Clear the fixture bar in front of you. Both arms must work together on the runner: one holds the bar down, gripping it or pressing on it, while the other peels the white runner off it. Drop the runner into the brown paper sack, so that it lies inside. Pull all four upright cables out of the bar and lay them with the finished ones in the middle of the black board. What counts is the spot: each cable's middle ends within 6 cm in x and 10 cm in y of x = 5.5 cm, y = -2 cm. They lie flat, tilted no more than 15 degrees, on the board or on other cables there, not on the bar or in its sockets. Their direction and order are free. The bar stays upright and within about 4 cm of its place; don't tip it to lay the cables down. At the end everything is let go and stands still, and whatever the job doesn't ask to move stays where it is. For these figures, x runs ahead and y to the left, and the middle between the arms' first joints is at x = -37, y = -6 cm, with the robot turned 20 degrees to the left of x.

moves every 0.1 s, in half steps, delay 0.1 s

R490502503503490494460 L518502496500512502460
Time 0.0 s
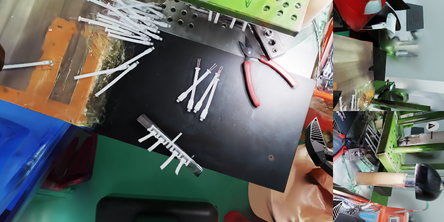C583 R576654274480527594598500520094e563676151 L412655312530527592595502469095e413683193

R479504508509478485460 L535502493502526504460
R465516511512464477460e562454450 L559508489503544506460
R453520514515452470460e581448465 L577510483503556508468
R449528515513448467468 L581512483505560510484e430472502
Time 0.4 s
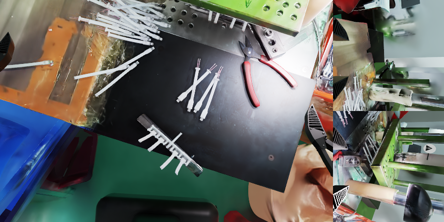C583 R570653276465522591590484539053e570671146 L423654310551526582584506446055e407682193

R451524516515450467478 L585514484505562510493e433470518
R451520516517450468490 L583518482503562510500
R451520516517448468500 L587510484503564510500
R448520503519448466500 L583514481505562510500
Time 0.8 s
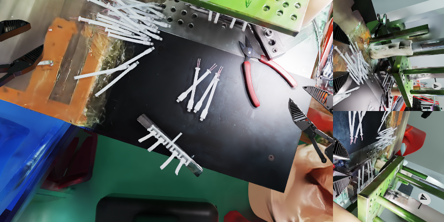C583 R559657279438524575562457566027e585666150 L441656305581528551550513414045e396676197

R445520491519450466500 L578520475505562508500
R442524483519450466500 L571534461503564508500
R440524479519448466500 L564542452505562510500
R440524477519448466500 L562546448505562510500
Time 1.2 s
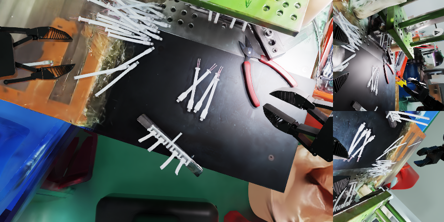C583 R547661276420533551521436574027e596662163 L457661297594532510504519402045e392670210

R442522477519448466500 L562546448505564510500
R440522477519448466500 L564546450505564508500e514470571
R440522477519448466500 L564546448505562508500e523468572
R440522477519448466500 L556546449503556510500
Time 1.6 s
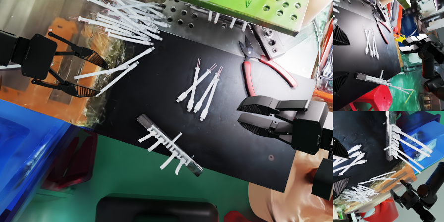C583 R534666270416548524476426563027e603658178 L469671285587538468458522412045e396666223

R440520477521448466500 L558538453503548508500
R442520479518458474500 L543526470502528504500e505474536
R446520483512468481500 L524518482500510504500
R459518486505484490500 L507512493
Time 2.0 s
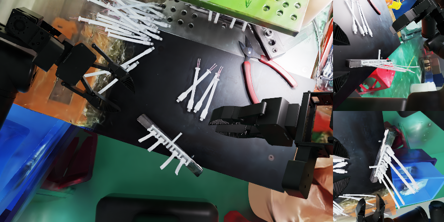C583 R522671266424564504442429540027e603657194 L479678277573542446435521427045e400662233

R471510491 L502504496
R485506493 Le483482508
R494502497 Le483482508
hold
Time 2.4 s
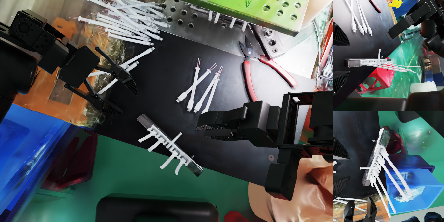C583 R517673264425567502438430536027e601658197 L480678276573542446434520427045e399661233

hold
hold
hold
hold
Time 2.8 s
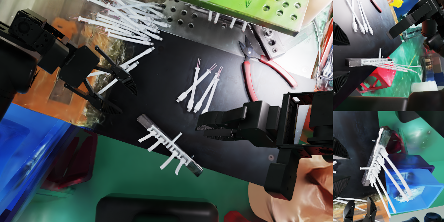C583 R517673264425566502439430536027e601658197 L480679276573543446434520428045e398660233

hold
hold
hold
hold
R492504497 L507504493502500500487
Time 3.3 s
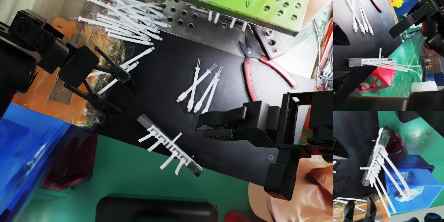C583 R517673264425566502439430536027e601659197 L480679276573543446434520428045e398660233

R483508491 L513508485500500500487
R470516483 L523518466500502500490
R464520477498500498500 L532526455e477494488
R462520477 L530524457e475490492
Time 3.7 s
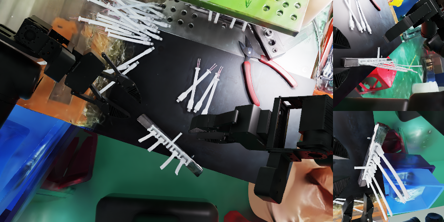C583 R513676262426567503438430536027e599660196 L484681272573543447435521427033e397661232

R466518483498500498500 L521520466
R473518490 L518510480
R478518496 L511510487
R486514497 L507506493
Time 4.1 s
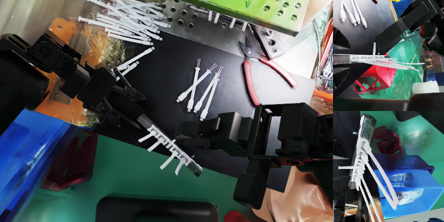C583 R506679259427568502438431537027e596663195 L488684267573543446434521428032e394660231

R490510499 L504502496e491486507
R496508500 L502500496498500500468e487482509
R500504500 L498502500500500502468
L502500500500500500477
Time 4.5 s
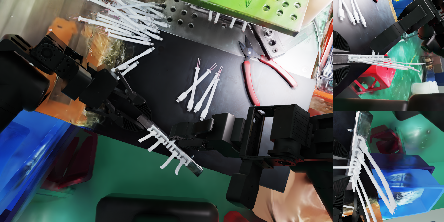C583 R504681259426568502438431537027e595665195 L488684267573543446434521428019e393658231

L502500500500500500484
L500500498500500500484
L500500498500500500484
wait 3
R502500502
R504502504
R502502502498500502473
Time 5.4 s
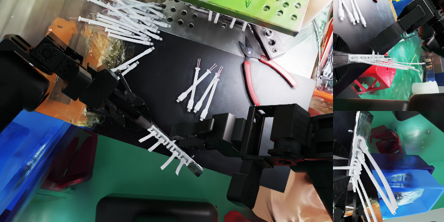C583 R505681259426568502438431537027e595665195 L488684266573543446434521428016e393658232

R500498502500500502473
R500498502500500500483
hold
hold
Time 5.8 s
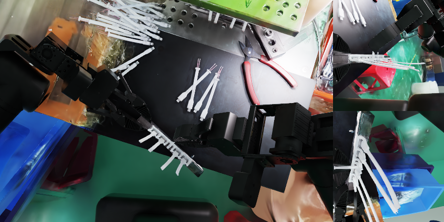C583 R505681260426567501438431537005e595665195 L489684266573543446434521428016e393658232

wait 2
R500498500
R500496500
R505490506
R509484509
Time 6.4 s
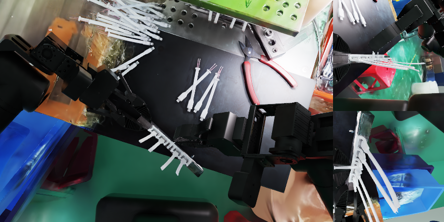C583 R505681260426567501438431538005e595664196 L489684266573543446434521428016e393658232

R520478518
R530476525
R530480523
R526484520
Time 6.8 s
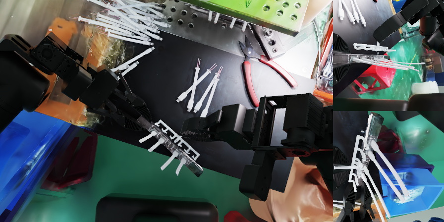C583 R509677263426567501438431538005e596662198 L489684266573543446434521428016e393658232

R515490509
R506496503
hold
hold
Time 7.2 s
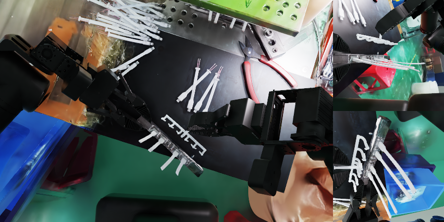C583 R512676265426567501438431538005e598661197 L489684266573543446434521428016e393658232

R518494482500508504496
R537488467499516506496
R567484440495528507496
R588478424495536510496
R603484422493540511496
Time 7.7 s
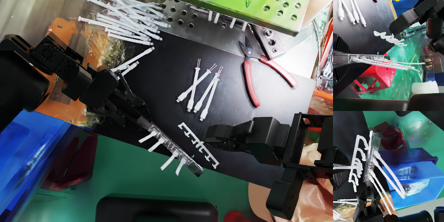C583 R522672257423563512449429548005e603657180 L489684266573543446434521428016e393658232

R610490430493542511496
R618498447493544511496
R625500461493546513496
R631502466493548513496
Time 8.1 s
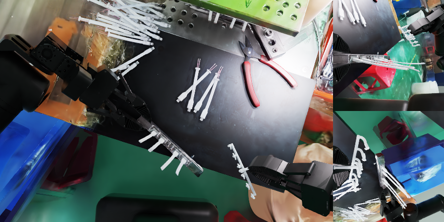C583 R545670245425557532472428563005e596653148 L489684266573543446434521428016e393658232

R631504466493548513496
R629510466493546513496
R630516468491548513496
R630522468491548513496
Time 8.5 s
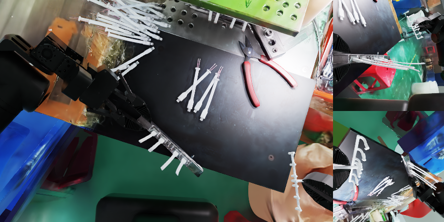C583 R572671238434553554502430571005e584652132 L489684266573543446434521428016e393658232

R628528468493548515496
R628530468493550515496
R627530466493550515496
R626528467493548515496
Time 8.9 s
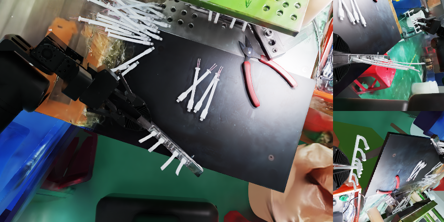C583 R598677232451550571534436569005e577651127 L489684266573543446434521428016e393658232

R626528467493548515496
R616526469495542512496
R606524470497536510496
R572516479498520504496e518490502
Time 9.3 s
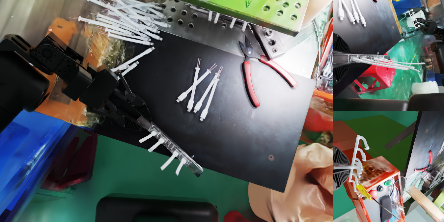C583 R623683225471550582560443556005e576652126 L489684266573543446434521428016e393658232

R541508486500506502496e522486502
R515506493
R506504495
R500500500500500500521
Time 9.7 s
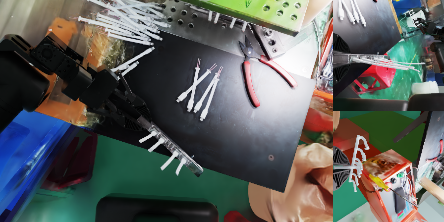C583 R631684223475550583564444553005e579650127 L489684266573543446434521428016e393658232

R498498500500500500521
R498498500500500500517
R500500500500500500507
hold
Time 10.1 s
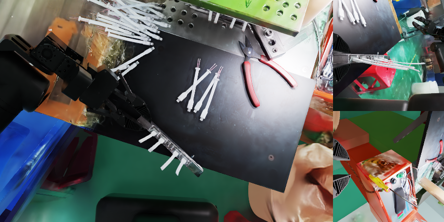C583 R630684223475550583564445553024e579650127 L489684266573543446434521428016e393658232

hold
hold
hold
hold
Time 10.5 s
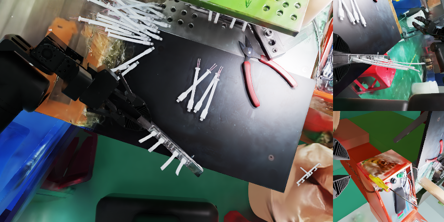C583 R630684223475550583564445553025e579650127 L489684266573543446434521428016e393658232

hold
R475490508500496502500
R449480517498494504500
R410464530499488508500
R385454538499484512500
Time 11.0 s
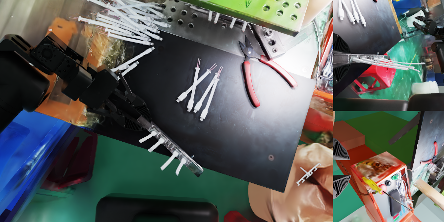C583 R624681225471550582564447555025e577649125 L489684266573543446434521428016e393658232

R371454540499480514500
R371456536499480514500
R366470526499480514500e488466475
R361482519499480514500e490464477
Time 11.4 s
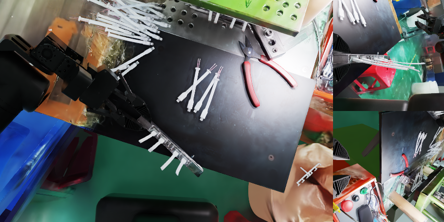C583 R598672233456546577562453563025e573645120 L489684266573543446434521428016e393658232

R358494511497478516500
R358492511500478518500
R358492511500478518500
R358494511499478516500e514482497
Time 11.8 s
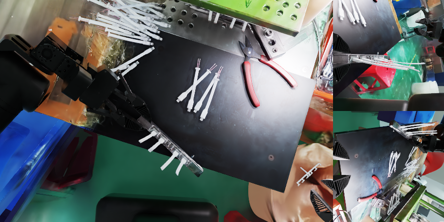C583 R570670236440540569557461572025e571641117 L489684266573543446434521428016e393658232

R358492511499478516500e524484502
R358494505498476518500
R358490509500476518500
R358490511500478518500
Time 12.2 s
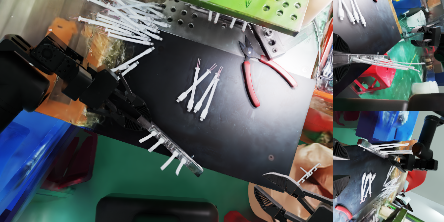C583 R542669238426533559550468581025e574640119 L489684266573543446434521428016e393658232

R363490512499480516500
R369492512501480514500
R391498518503488510500
R412506522501494506500
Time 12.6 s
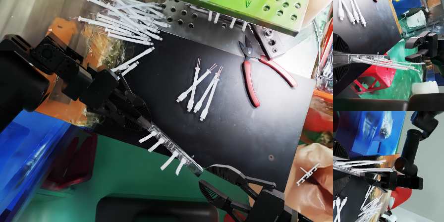C583 R515669241416525549542473586025e579648126 L489684266573543446434521428016e393658232

R441504515
R465498511
R484500505
R494498501
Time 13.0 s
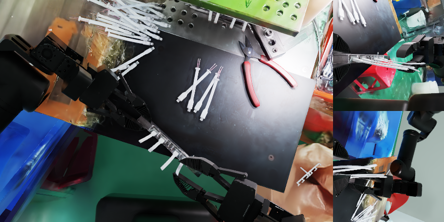C583 R505670244415524547541474587025e580655132 L489684266573543446434521428016e393658232

hold
hold
R500498500502500498475
R500498500502500498475
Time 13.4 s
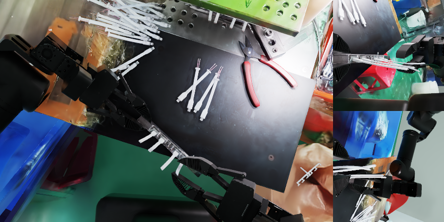C583 R505670244415524547541474587021e580655133 L489684266573543446434521428016e393658232

R500496500500500500484
R500496500
R498482500
R498470498
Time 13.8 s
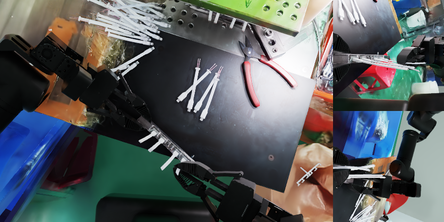C583 R505670244415524547541474587003e581655133 L489684266573543446434521428016e393658232

R514474505497498488498
R533488511490498477498
R543494536484498459498
R545500554479496448498
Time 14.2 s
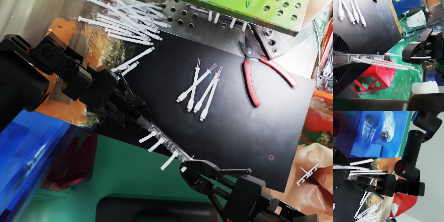C583 R509668246418537544537476590003e586656140 L489684266573543446434521428016e393658232

R533502577480494440498e620508788
R523512594480494436498e592460847
R522522606475492428498e547404863
R533534622471494418498e510346855
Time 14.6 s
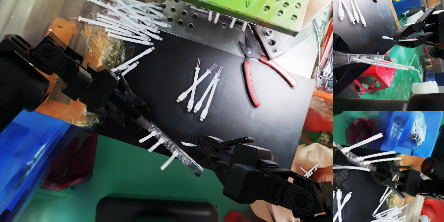C583 R512670257432565533526480594003e601658180 L489684266573543446434521428016e393658232

R544540635465496407498e484262839
R560542651464498395498e442206816
R583544667463502381498e397182782
R599542682462504373498e346170747
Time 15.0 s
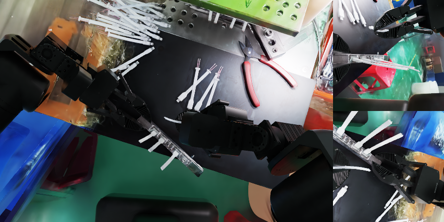C583 R506676268447584516513490599003e599642220 L489684266573543446434521428016e393658232

R612538677471508378498e332202690
R626532671482512389498e331248634
R617518636495514418498e376324573
R588506590504514451498e430404528
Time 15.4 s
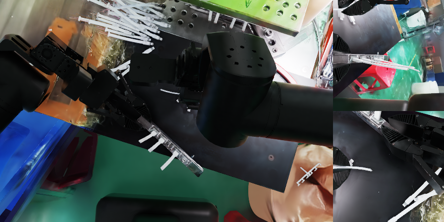C583 R512685286493600497506503600003e580611248 L489684266573543446434521428016e393658232

R535500533505508486498
R502504500
hold
hold
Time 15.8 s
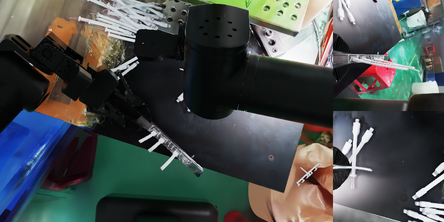C583 R520685294507600499511500599003e573601251 L489684266573543446434521428016e393658232

hold
R500500500500498500514
R498500500500498500513
R500488498502500504511
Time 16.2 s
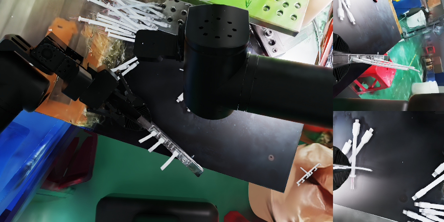C583 R520685294507600499511500599008e574601251 L489684266573543446434521428016e393658232

R500476498505500510500
R496468476514502525511
R490466453522502538510e605536444
R483472423525500550508e625564414
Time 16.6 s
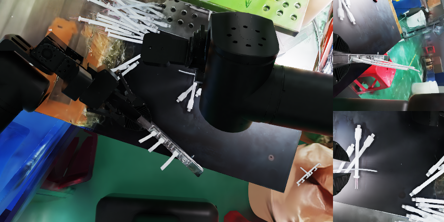C583 R520681291495600507512494599020e584604245 L489684266573543446434521428016e393658232

R480472415529500556500
R481478403527500558500
R481476405529500558500
R485480403529500556500
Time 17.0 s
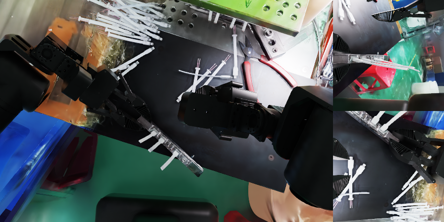C583 R515674274456585528519479596025e608616220 L489684266573543446434521428016e393658232

R489484399527500554500
R488488393523502552500
R488490389523502556500
R477496402519502551500e498460430
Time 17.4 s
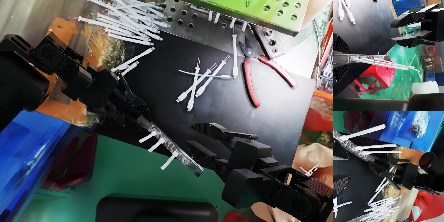C583 R512668258428553545530465589025e621610184 L489684266573543446434521428016e393658232

R472504416514502545500e498500482
R462522461502500524500
R450528502499500508500
R459512514
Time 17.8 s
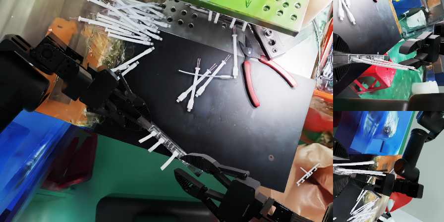C583 R505669246418530549539466585025e621611179 L489684266573543446434521428016e393658232

R477506510
R493502509
hold
hold
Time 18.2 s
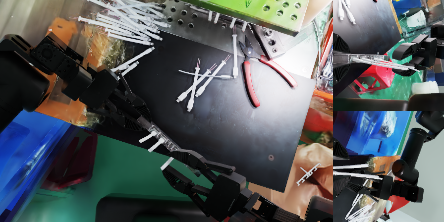C583 R500670248418529549539466586025e621617184 L489684266573543446434521428016e393658232

hold
R500500502500500498475
R500500500500500498475
R498494498500500500484
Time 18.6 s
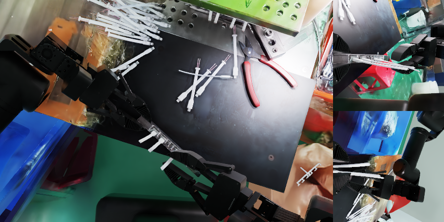C583 R500671248418530549539466585010e621617184 L489684266573543446434521428016e393658232

R500494500
R498482498
R498472498
R519476506493498487498
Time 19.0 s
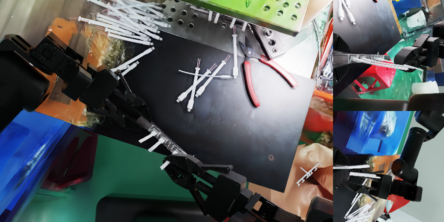C583 R500668248418530549539466585003e621616184 L489684266573543446434521428016e393658232

R539488515486498473498
R548496542482498455498
R548506560475498442498
R531504582477496440498
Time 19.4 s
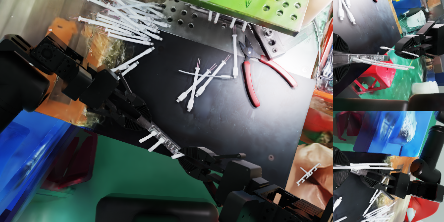C583 R508670253429557541531472591003e620611186 L489684266573543446434521428016e393658232

R524512592474494438498
R523518602470494432498e390540747
R523520604465496429498e360488731
R521522601464498431498e348424688
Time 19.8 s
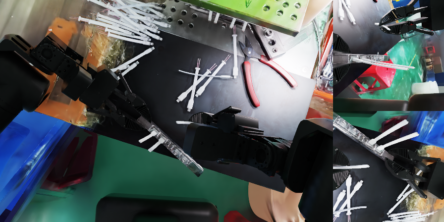C583 R514675269459588524517482597004e608617221 L489684266573543446434521428016e393658232

R523522596470498434498
R533534575475500444498
R530536562480502454498
R523532534490502475498
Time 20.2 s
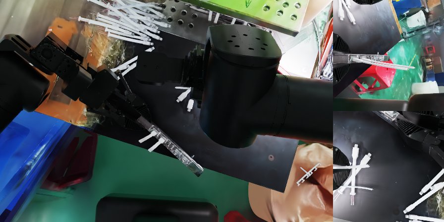C583 R517681286499600502510498599004e580601248 L489684266573543446434521428016e393658232

R513522515499502490498e476480506
R508512501e494488501
R504502502
hold
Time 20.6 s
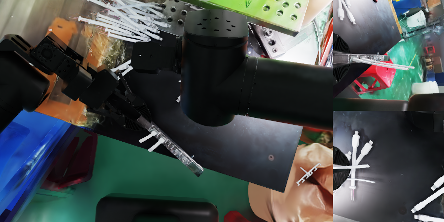C583 R519685289507600499511500599004e573596251 L489684266573543446434521428016e393658232

hold
hold
hold
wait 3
R502500498500500500514
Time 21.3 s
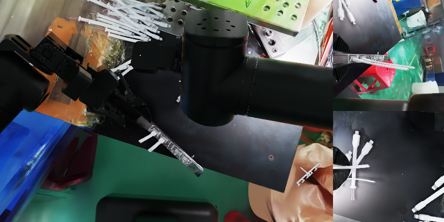C583 R519685289507600499511500599004e573596251 L489684266573543446434521428016e393658232

R502500498500500500513
R500488498503500506510
R498476498505500512500e525476484
R490468481512502527511e567494466
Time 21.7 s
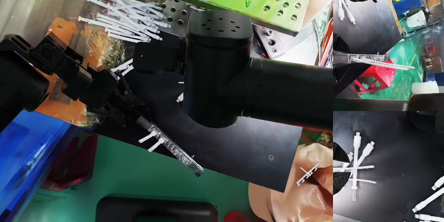C583 R519684288505600500511500599015e576597249 L489684266573543446434521428016e393658232

R487462469520504540511
R477470446523502552508
R468476433527502558500
R471478424527502558500
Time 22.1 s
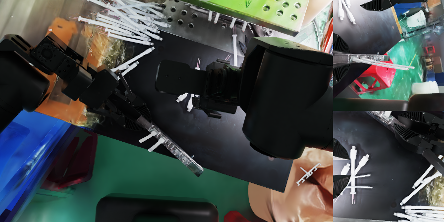C583 R516677281474595516516488598025e596602235 L489684266573543446434521428016e393658232

R473478426527502558500
R473480424525504558500
R475484420523504556500
R477486418523502556500
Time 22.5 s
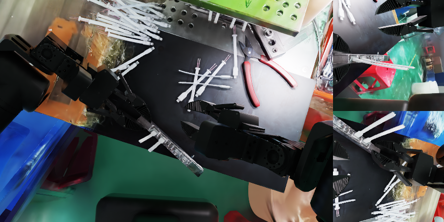C583 R509671268438569536526475593025e616612206 L489684266573543446434521428016e393658232

R476490416521504556500
R472500430514504549500
R463504445512502541500
R454514482506502524500
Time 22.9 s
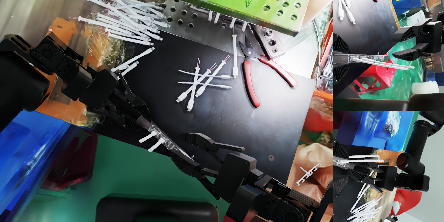C583 R503667255418533547538471588025e621615185 L489684266573543446434521428016e393658232

R444524505499500508500
R457512514
R475506510
R491502509
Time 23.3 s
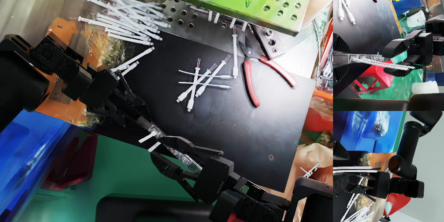C583 R494670255416527547541473587025e619622194 L489684266573543446434521428016e393658232

R498498504e500508496
Re501506492
hold
hold
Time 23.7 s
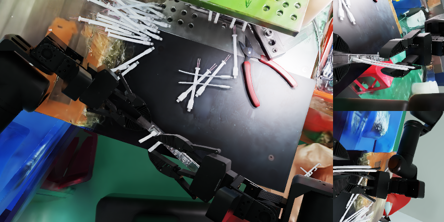C583 R493671255416527547541473587025e618624195 L489684266573543446434521428016e393658232

hold
R500498500500500500475
R500498500500500500475
R500498500500500500484
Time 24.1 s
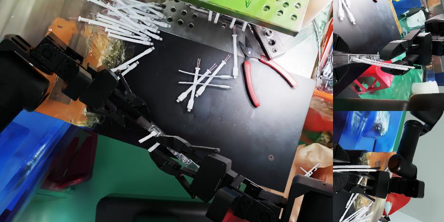C583 R493670255416527547541473587010e618624195 L489684266573543446434521428016e393658232

R500496500
R498482500
R498470498
R514474505495500488499
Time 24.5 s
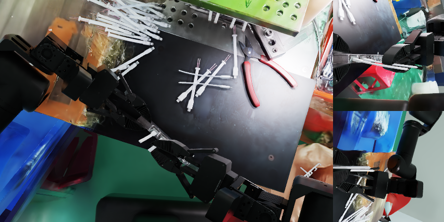C583 R493669255416527547541473587003e619622195 L489684266573543446434521428016e393658232

R529488511490498479499
R545490528487496463499
R554498539479496450499
R543496552483494445499
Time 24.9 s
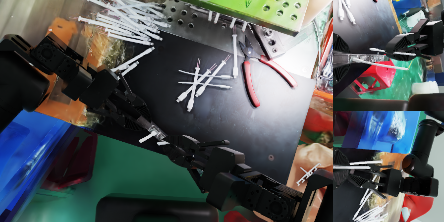C583 R501670258424551541534477591003e619616196 L489684266573543446434521428016e393658232

R529506558483494445499
R528510562481494445499
R530512562479494446499
R530516562477496446499e402472637
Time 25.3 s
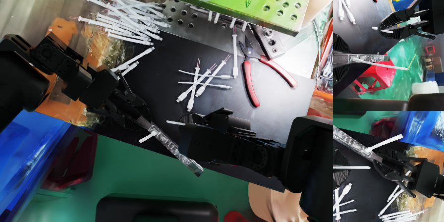C583 R509674267451583526521482596003e609611220 L489684266573543446434521428016e393658232

R529520560475496446499e388462621
R525522558475496446499
R531524555477498444499
R528528542482498455499
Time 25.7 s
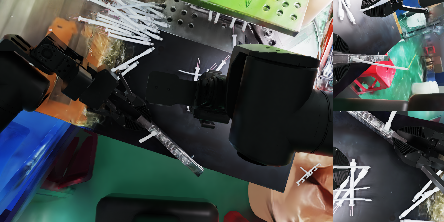C583 R515679278488599507512495599003e588602243 L489684266573543446434521428016e393658232

R523532532487500469499e418442529
R514528517495500484499e453462512
R509518509499502494499
R504510502
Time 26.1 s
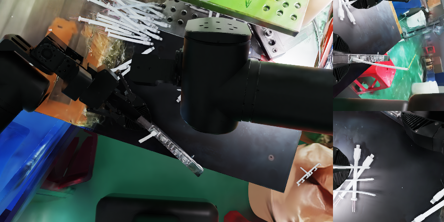C583 R519684283507600499511500599003e573593250 L489684266573543446434521428016e393658232

R500504500
hold
hold
hold
R498500500500498500514
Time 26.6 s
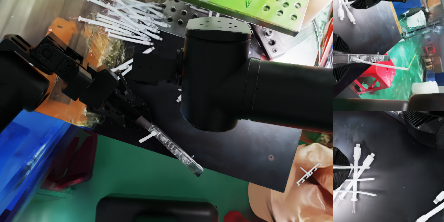C583 R519685283507600499511501599003e573593250 L489684266573543446434521428016e393658232

R498500500500498500514
R498488498502500504511
R498476498505500510500e517468484
R489468487512502525511e563480464
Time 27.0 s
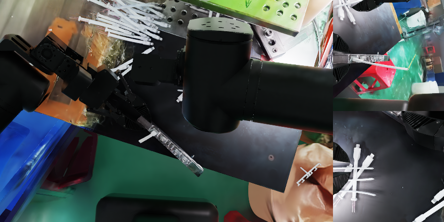C583 R518684283504600499511500599015e576593248 L489684266573543446434521428016e393658232

R486464477522504538510
R472472456523504552508
R465478445525504558500
R466482439523504556500
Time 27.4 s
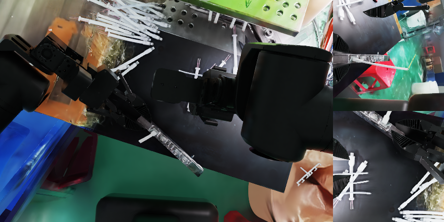C583 R514677279474595516516487598024e595596236 L489684266573543446434521428016e393658232

R466482437523502556500
R466480439525502558500
R468484433523504558500
R468488431521504556500
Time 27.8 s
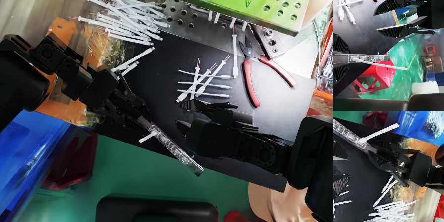C583 R507671269438570536527476593025e615608210 L489684266573543446434521428016e393658232

R468490431519504557500
R463498443516504549500
R460508453512504539500
R450516484504500522500
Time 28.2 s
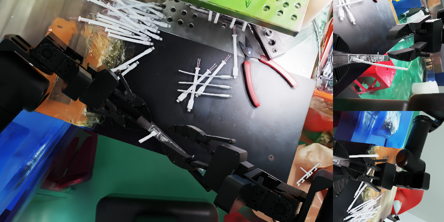C583 R499667259419534547539472588025e620617193 L489684266573543446434521428016e393658232

R444526505497498506500
R457514514e480536550
R475508508e488528523
R490504505
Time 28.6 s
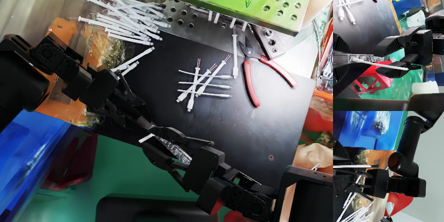C583 R490670259417529547541474588025e617623203 L489684266573543446434521428016e393658232

hold
hold
hold
hold
R498502498500500500475
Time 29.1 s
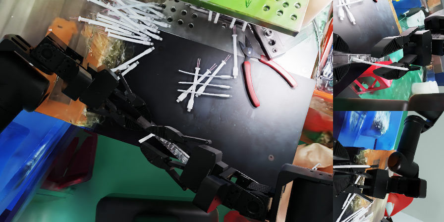C583 R489671259417529547541474588025e616624203 L489684266573543446434521428016e393658232

R498502496500500500475
R500498496500500500484
R500496498
R498482496
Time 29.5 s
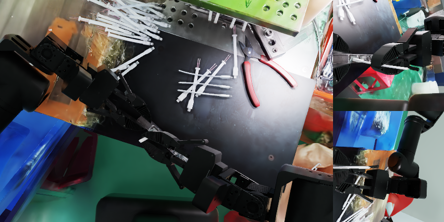C583 R489671259417529547541474588003e616624203 L489684266573543446434521428016e393658232

R496470496
R512474503497500490498
R531484511492498479498
R548488522487496463498
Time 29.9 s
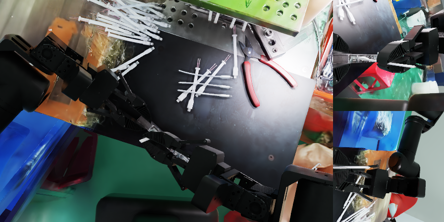C583 R491668259419536546539476589003e617621203 L489684266573543446434521428016e393658232

R557494531482496451498
R550496540481494447498
R540506545481494445498
R538512547483494445498
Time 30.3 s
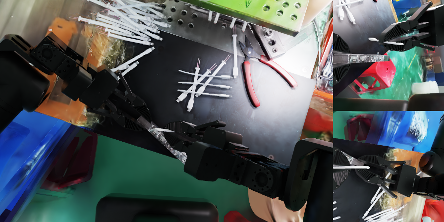C583 R502671263437570533528481594003e614611212 L489684266573543446434521428016e393658232

R538514545481494445498e424468617
R538518545477496446499e410466611
R532518543477496448498
R538522543477496446498
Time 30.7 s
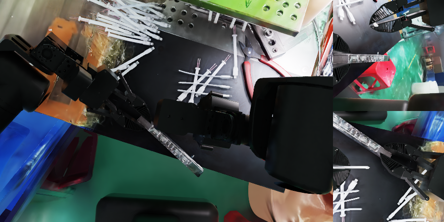C583 R510676271470594516516488598003e597603235 L489684266573543446434521428016e393658232

R542524538477496446499
R533528531482498457499e405444543
R524532524487498469499e424452525
R520526516497500484499
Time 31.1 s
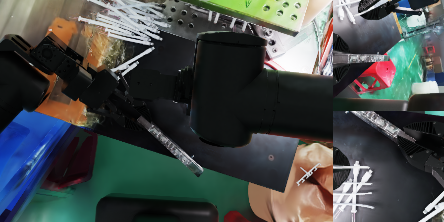C583 R517682277502600500511500599003e577593248 L489684266573543446434521428016e393658232

R509520507
R502510500e494488499
R502504500e494482499
R505498506
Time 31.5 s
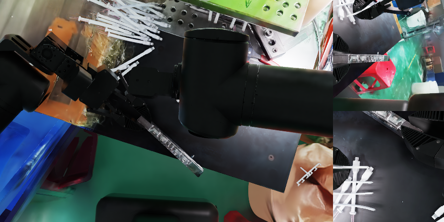C583 R518685278506600499511501599003e573591249 L489684266573543446434521428016e393658232

hold
hold
hold
R500500502500500500514 L500500500500500500520
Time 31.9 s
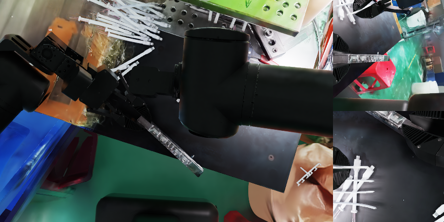C583 R519685278507600499511500599003e573589249 L489684266573543446434521428016e393658232

R500498500500500500514 L500500500500500500520
R500486500500500500511e491466493 L494492505500500500518
R502476500e493454487 L489484509500500500508
R526450498509500513526 L470462525
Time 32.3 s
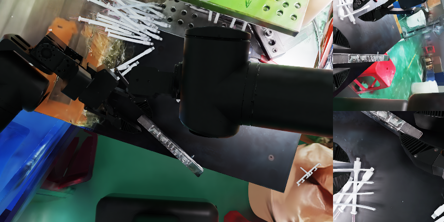C583 R518683278506600499511501599015e574587247 L488683267572543446434520428034e392657232

R545434482512500527525 L455446536e478462518
R550440477513500529519 L457446538e478458518
R540456476512498527507 L464458527
R523480484505500516500 L483478512
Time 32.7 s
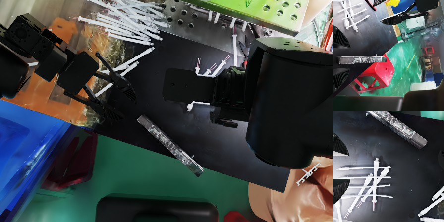C583 R526672276489599507512494599039e591582235 L480674273573543446434521428035e389652234

R507496491 L495492507
hold
hold
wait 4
R501502508502490496477
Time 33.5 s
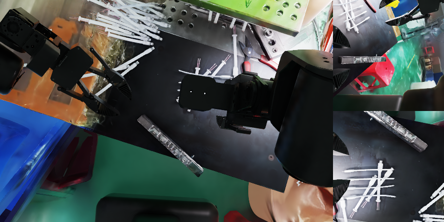C583 R528671274485598509512493599040e598583229 L478672274573543446434521428035e389650235

R503502516501480492477
R504506526503470486483
R507508535504462482494
R509508537504458480500
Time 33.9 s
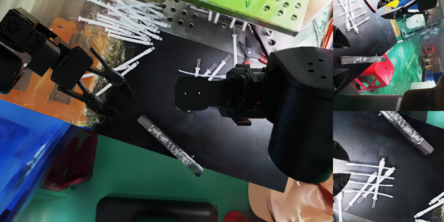C583 R529671278490599508493491599018e595581230 L478672274573543446434521428035e389650235

R512508539504458480500
R512510541504460480500
R512508541504460480500e478496518
R510508541504458480500e480500518
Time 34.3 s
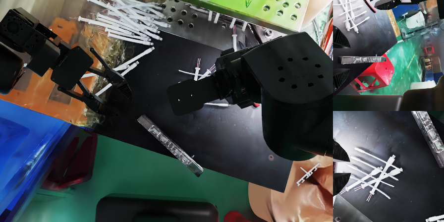C583 R530673287502599511461491592018e590577233 L478672274573543446434521428035e389650235

R508510539504460482500
R510516541504464482500
R510520543505466484500
R510532543503472486500
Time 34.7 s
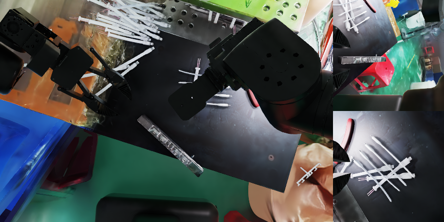C583 R532675295512598516434495575018e585577237 L478672274573543446434521428035e389650235

R510542543501480488500
R507536535501486492500
R506526528501490494500e491524517
R501512516502494498500e499516508
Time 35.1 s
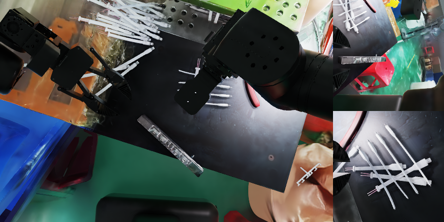C583 R534682303517597520424500565018e581579241 L478672274573543446434521428035e389650235

R496506504
hold
hold
hold
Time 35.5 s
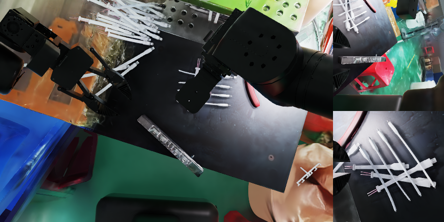C583 R534683304517597520423500563018e581581242 L478672274573543446434521428035e389650235

R500504500
R500510498
R500516496
R500520496498502500500
R500516496
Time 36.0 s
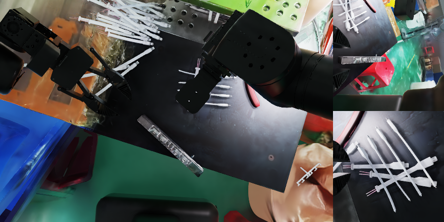C583 R533685304516597520423499564018e581582242 L478672274573543446434521428035e389650235

R500510500
R500506500500500498483
R500504500500500498483
R502502500500500500490
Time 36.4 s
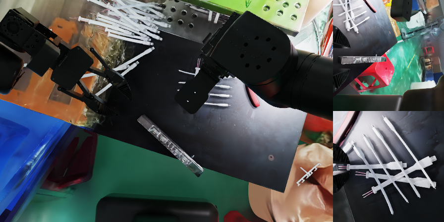C583 R533686303516597520423500564010e580583243 L478672274573543446434521428035e389650235

R502502500500500500492
R502502498500500500492
R502502498500500500492
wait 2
R500500498
hold
R497498494500496500492
R495496490500494500492
R491498487500490500492
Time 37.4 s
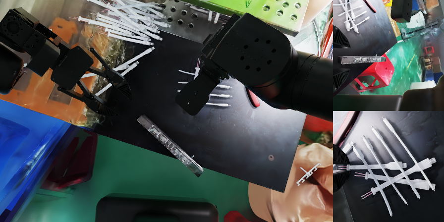C583 R533687303516597520422500563009e580583243 L478672274573543446434521428035e389650235

R489498487500488500492
R489498485500490500492
R491498485500490500492
R491498489500492500492
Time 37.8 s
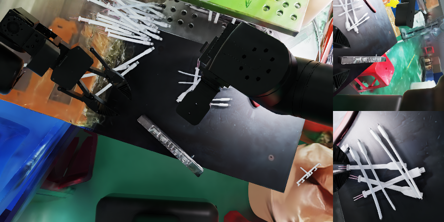C583 R532687300515597521418500557009e581582242 L478672274573543446434521428035e389650235

R493498493500494500492
R496498498
R496498500
R496496500
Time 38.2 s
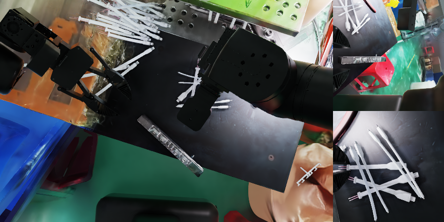C583 R531687298515596522416501554009e581581242 L478672274573543446434521428035e389650235

R498496500
R498498500
R498498502
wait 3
R496500498
R493500495
R493500495500500500514
R496500496500498500508
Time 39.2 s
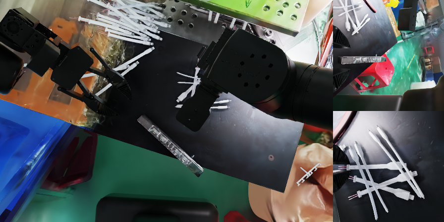C583 R530686298515597522416500554010e581581242 L478672274573543446434521428035e389650235

R498492498500498500506
R500484498
R506478499500492500500
R508478499500484500500
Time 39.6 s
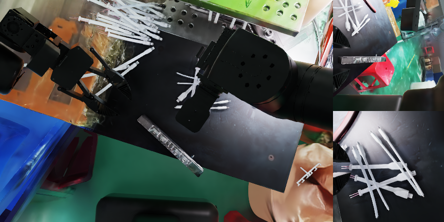C583 R530684298514597522415500553016e582580241 L478672274573543446434521428035e389650235

R516488503500474500500
R522496502500466500500
R528500501500466500500
R524500504500466500500
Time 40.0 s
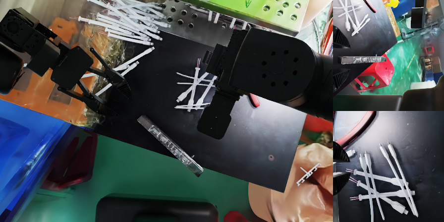C583 R533682297508597524406500533016e586579238 L478672274573543446434521428035e389650235

R524500504500466498500
R524500504502466498500e523512488
R520500502502476500500e521514490
R512502501500484502500
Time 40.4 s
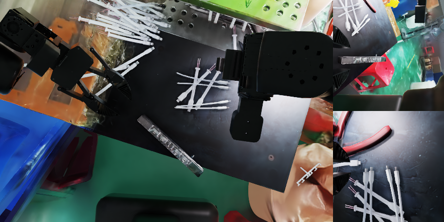C583 R537682298503596526400501508016e589579235 L478672274573543446434521428035e389650235

R506500501500492500500
R504500502
hold
hold
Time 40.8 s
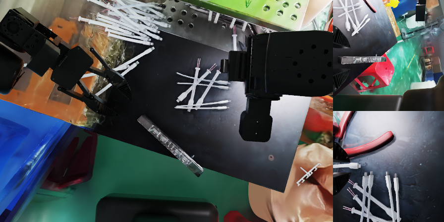C583 R538682298501597526400500503016e591580234 L478672274573543446434521428035e389650235

R504506498500504500500
R506512495500508500500
R505520493498508500500
R503524494498506500500
R502518496
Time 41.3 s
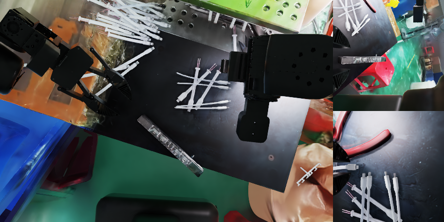C583 R539684298502596526400500508016e591581235 L478672274573543446434521428035e389650235

R499514494
R500506498500500498484
R502504498500500498484
R500502498500500500491
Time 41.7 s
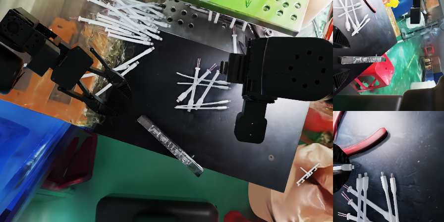C583 R539686297502597526400500509010e591582235 L478672274573543446434521428035e389650235

R500502498500500500491
R500498496500500500491
R499494494
R501482492
R501476490
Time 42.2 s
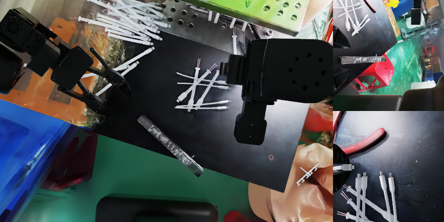C583 R539685296503597526400500509010e591581235 L478672274573543446434521428035e389650235

R499478492
R497484494
R498490498
R498496500
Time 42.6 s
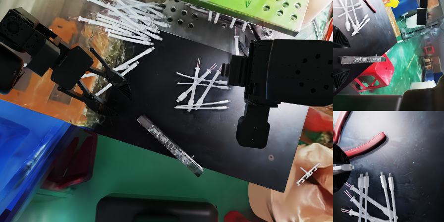C583 R539682295503597526400500509010e592580233 L478672274573543446434521428035e389650235

hold
hold
R491496489500504500491
R482494478500510500491
R466492461500518500491
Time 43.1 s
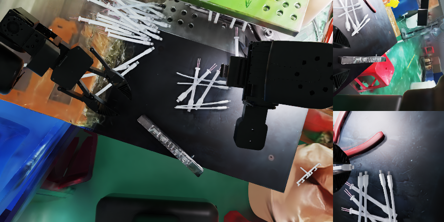C583 R538681294504597526401501512010e592579233 L478672274573543446434521428035e389650235

R455492448500524500491
R448496440500522500491
R448500438500522500491e491508513
R450502440500522500491e486514519
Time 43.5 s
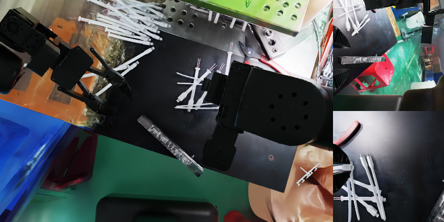C583 R530680284509596525405501530010e591579233 L478672274573543446434521428035e389650235

R450506440498520502491
R464510459500512500491
R480516476500506500491
R493516489
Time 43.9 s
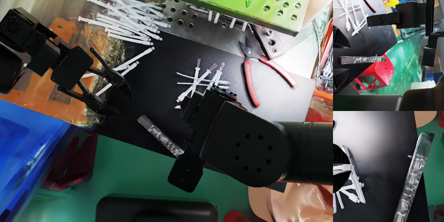C583 R522681275511596524409500542010e587581237 L478672274573543446434521428035e389650235

R497512494
R500508498
R500504498
hold
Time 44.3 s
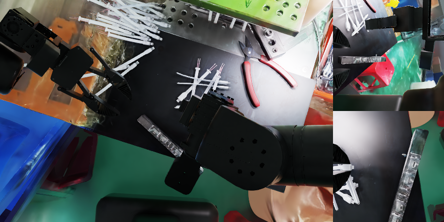C583 R521683274511596524410500543010e586582239 L478672274573543446434521428035e389650235

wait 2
R498504500
R498506500
R500504500500500500514
R500502500500500500510
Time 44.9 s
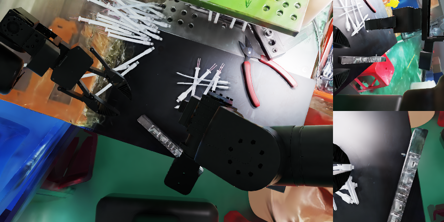C583 R521684274511596524410500543011e586582239 L478672274573543446434521428035e389650235

R502490500500500500507
R502476500
R523458490501512508522
R546446480503522516522
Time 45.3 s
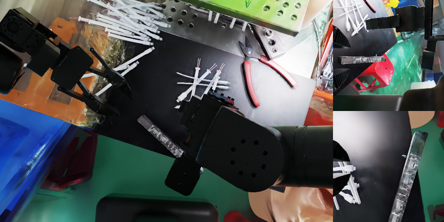C583 R522681273511597524410499544021e589582235 L478672274573543446434521428035e389650235

R581446467506536528516
R604450454507548535506
R587462458507540530500
R559472469506528522500e569598373
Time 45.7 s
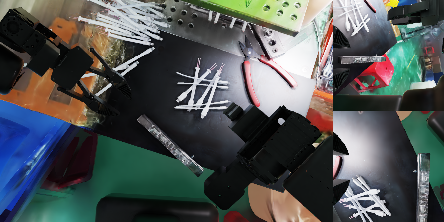C583 R539670267499596526427481566040e611588212 L478672274573543446434521428035e389650235

R529486485503514512500e532562435
R506496495500504504500
hold
hold
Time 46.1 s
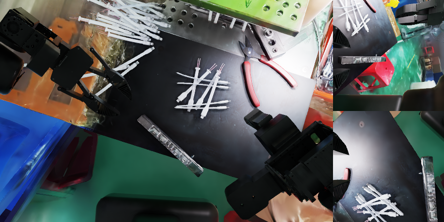C583 R545668264495596529435475572040e618598198 L478672274573543446434521428035e389650235

hold
hold
hold
hold
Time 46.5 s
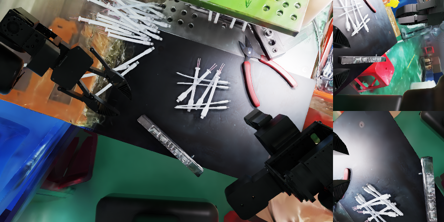C583 R545668264495596528435475572040e618598198 L478672274573543446434521428035e389650235

hold
hold
hold
hold
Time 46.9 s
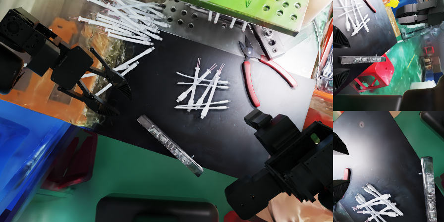C583 R545668264495596529435475572040e618598198 L478672274573543446434521428035e389650235

hold
hold
hold
hold
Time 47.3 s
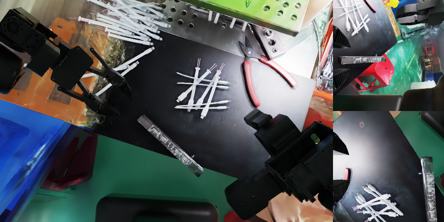C583 R545668264495596529435475572040e618598198 L478672274573543446434521428035e389650235

done
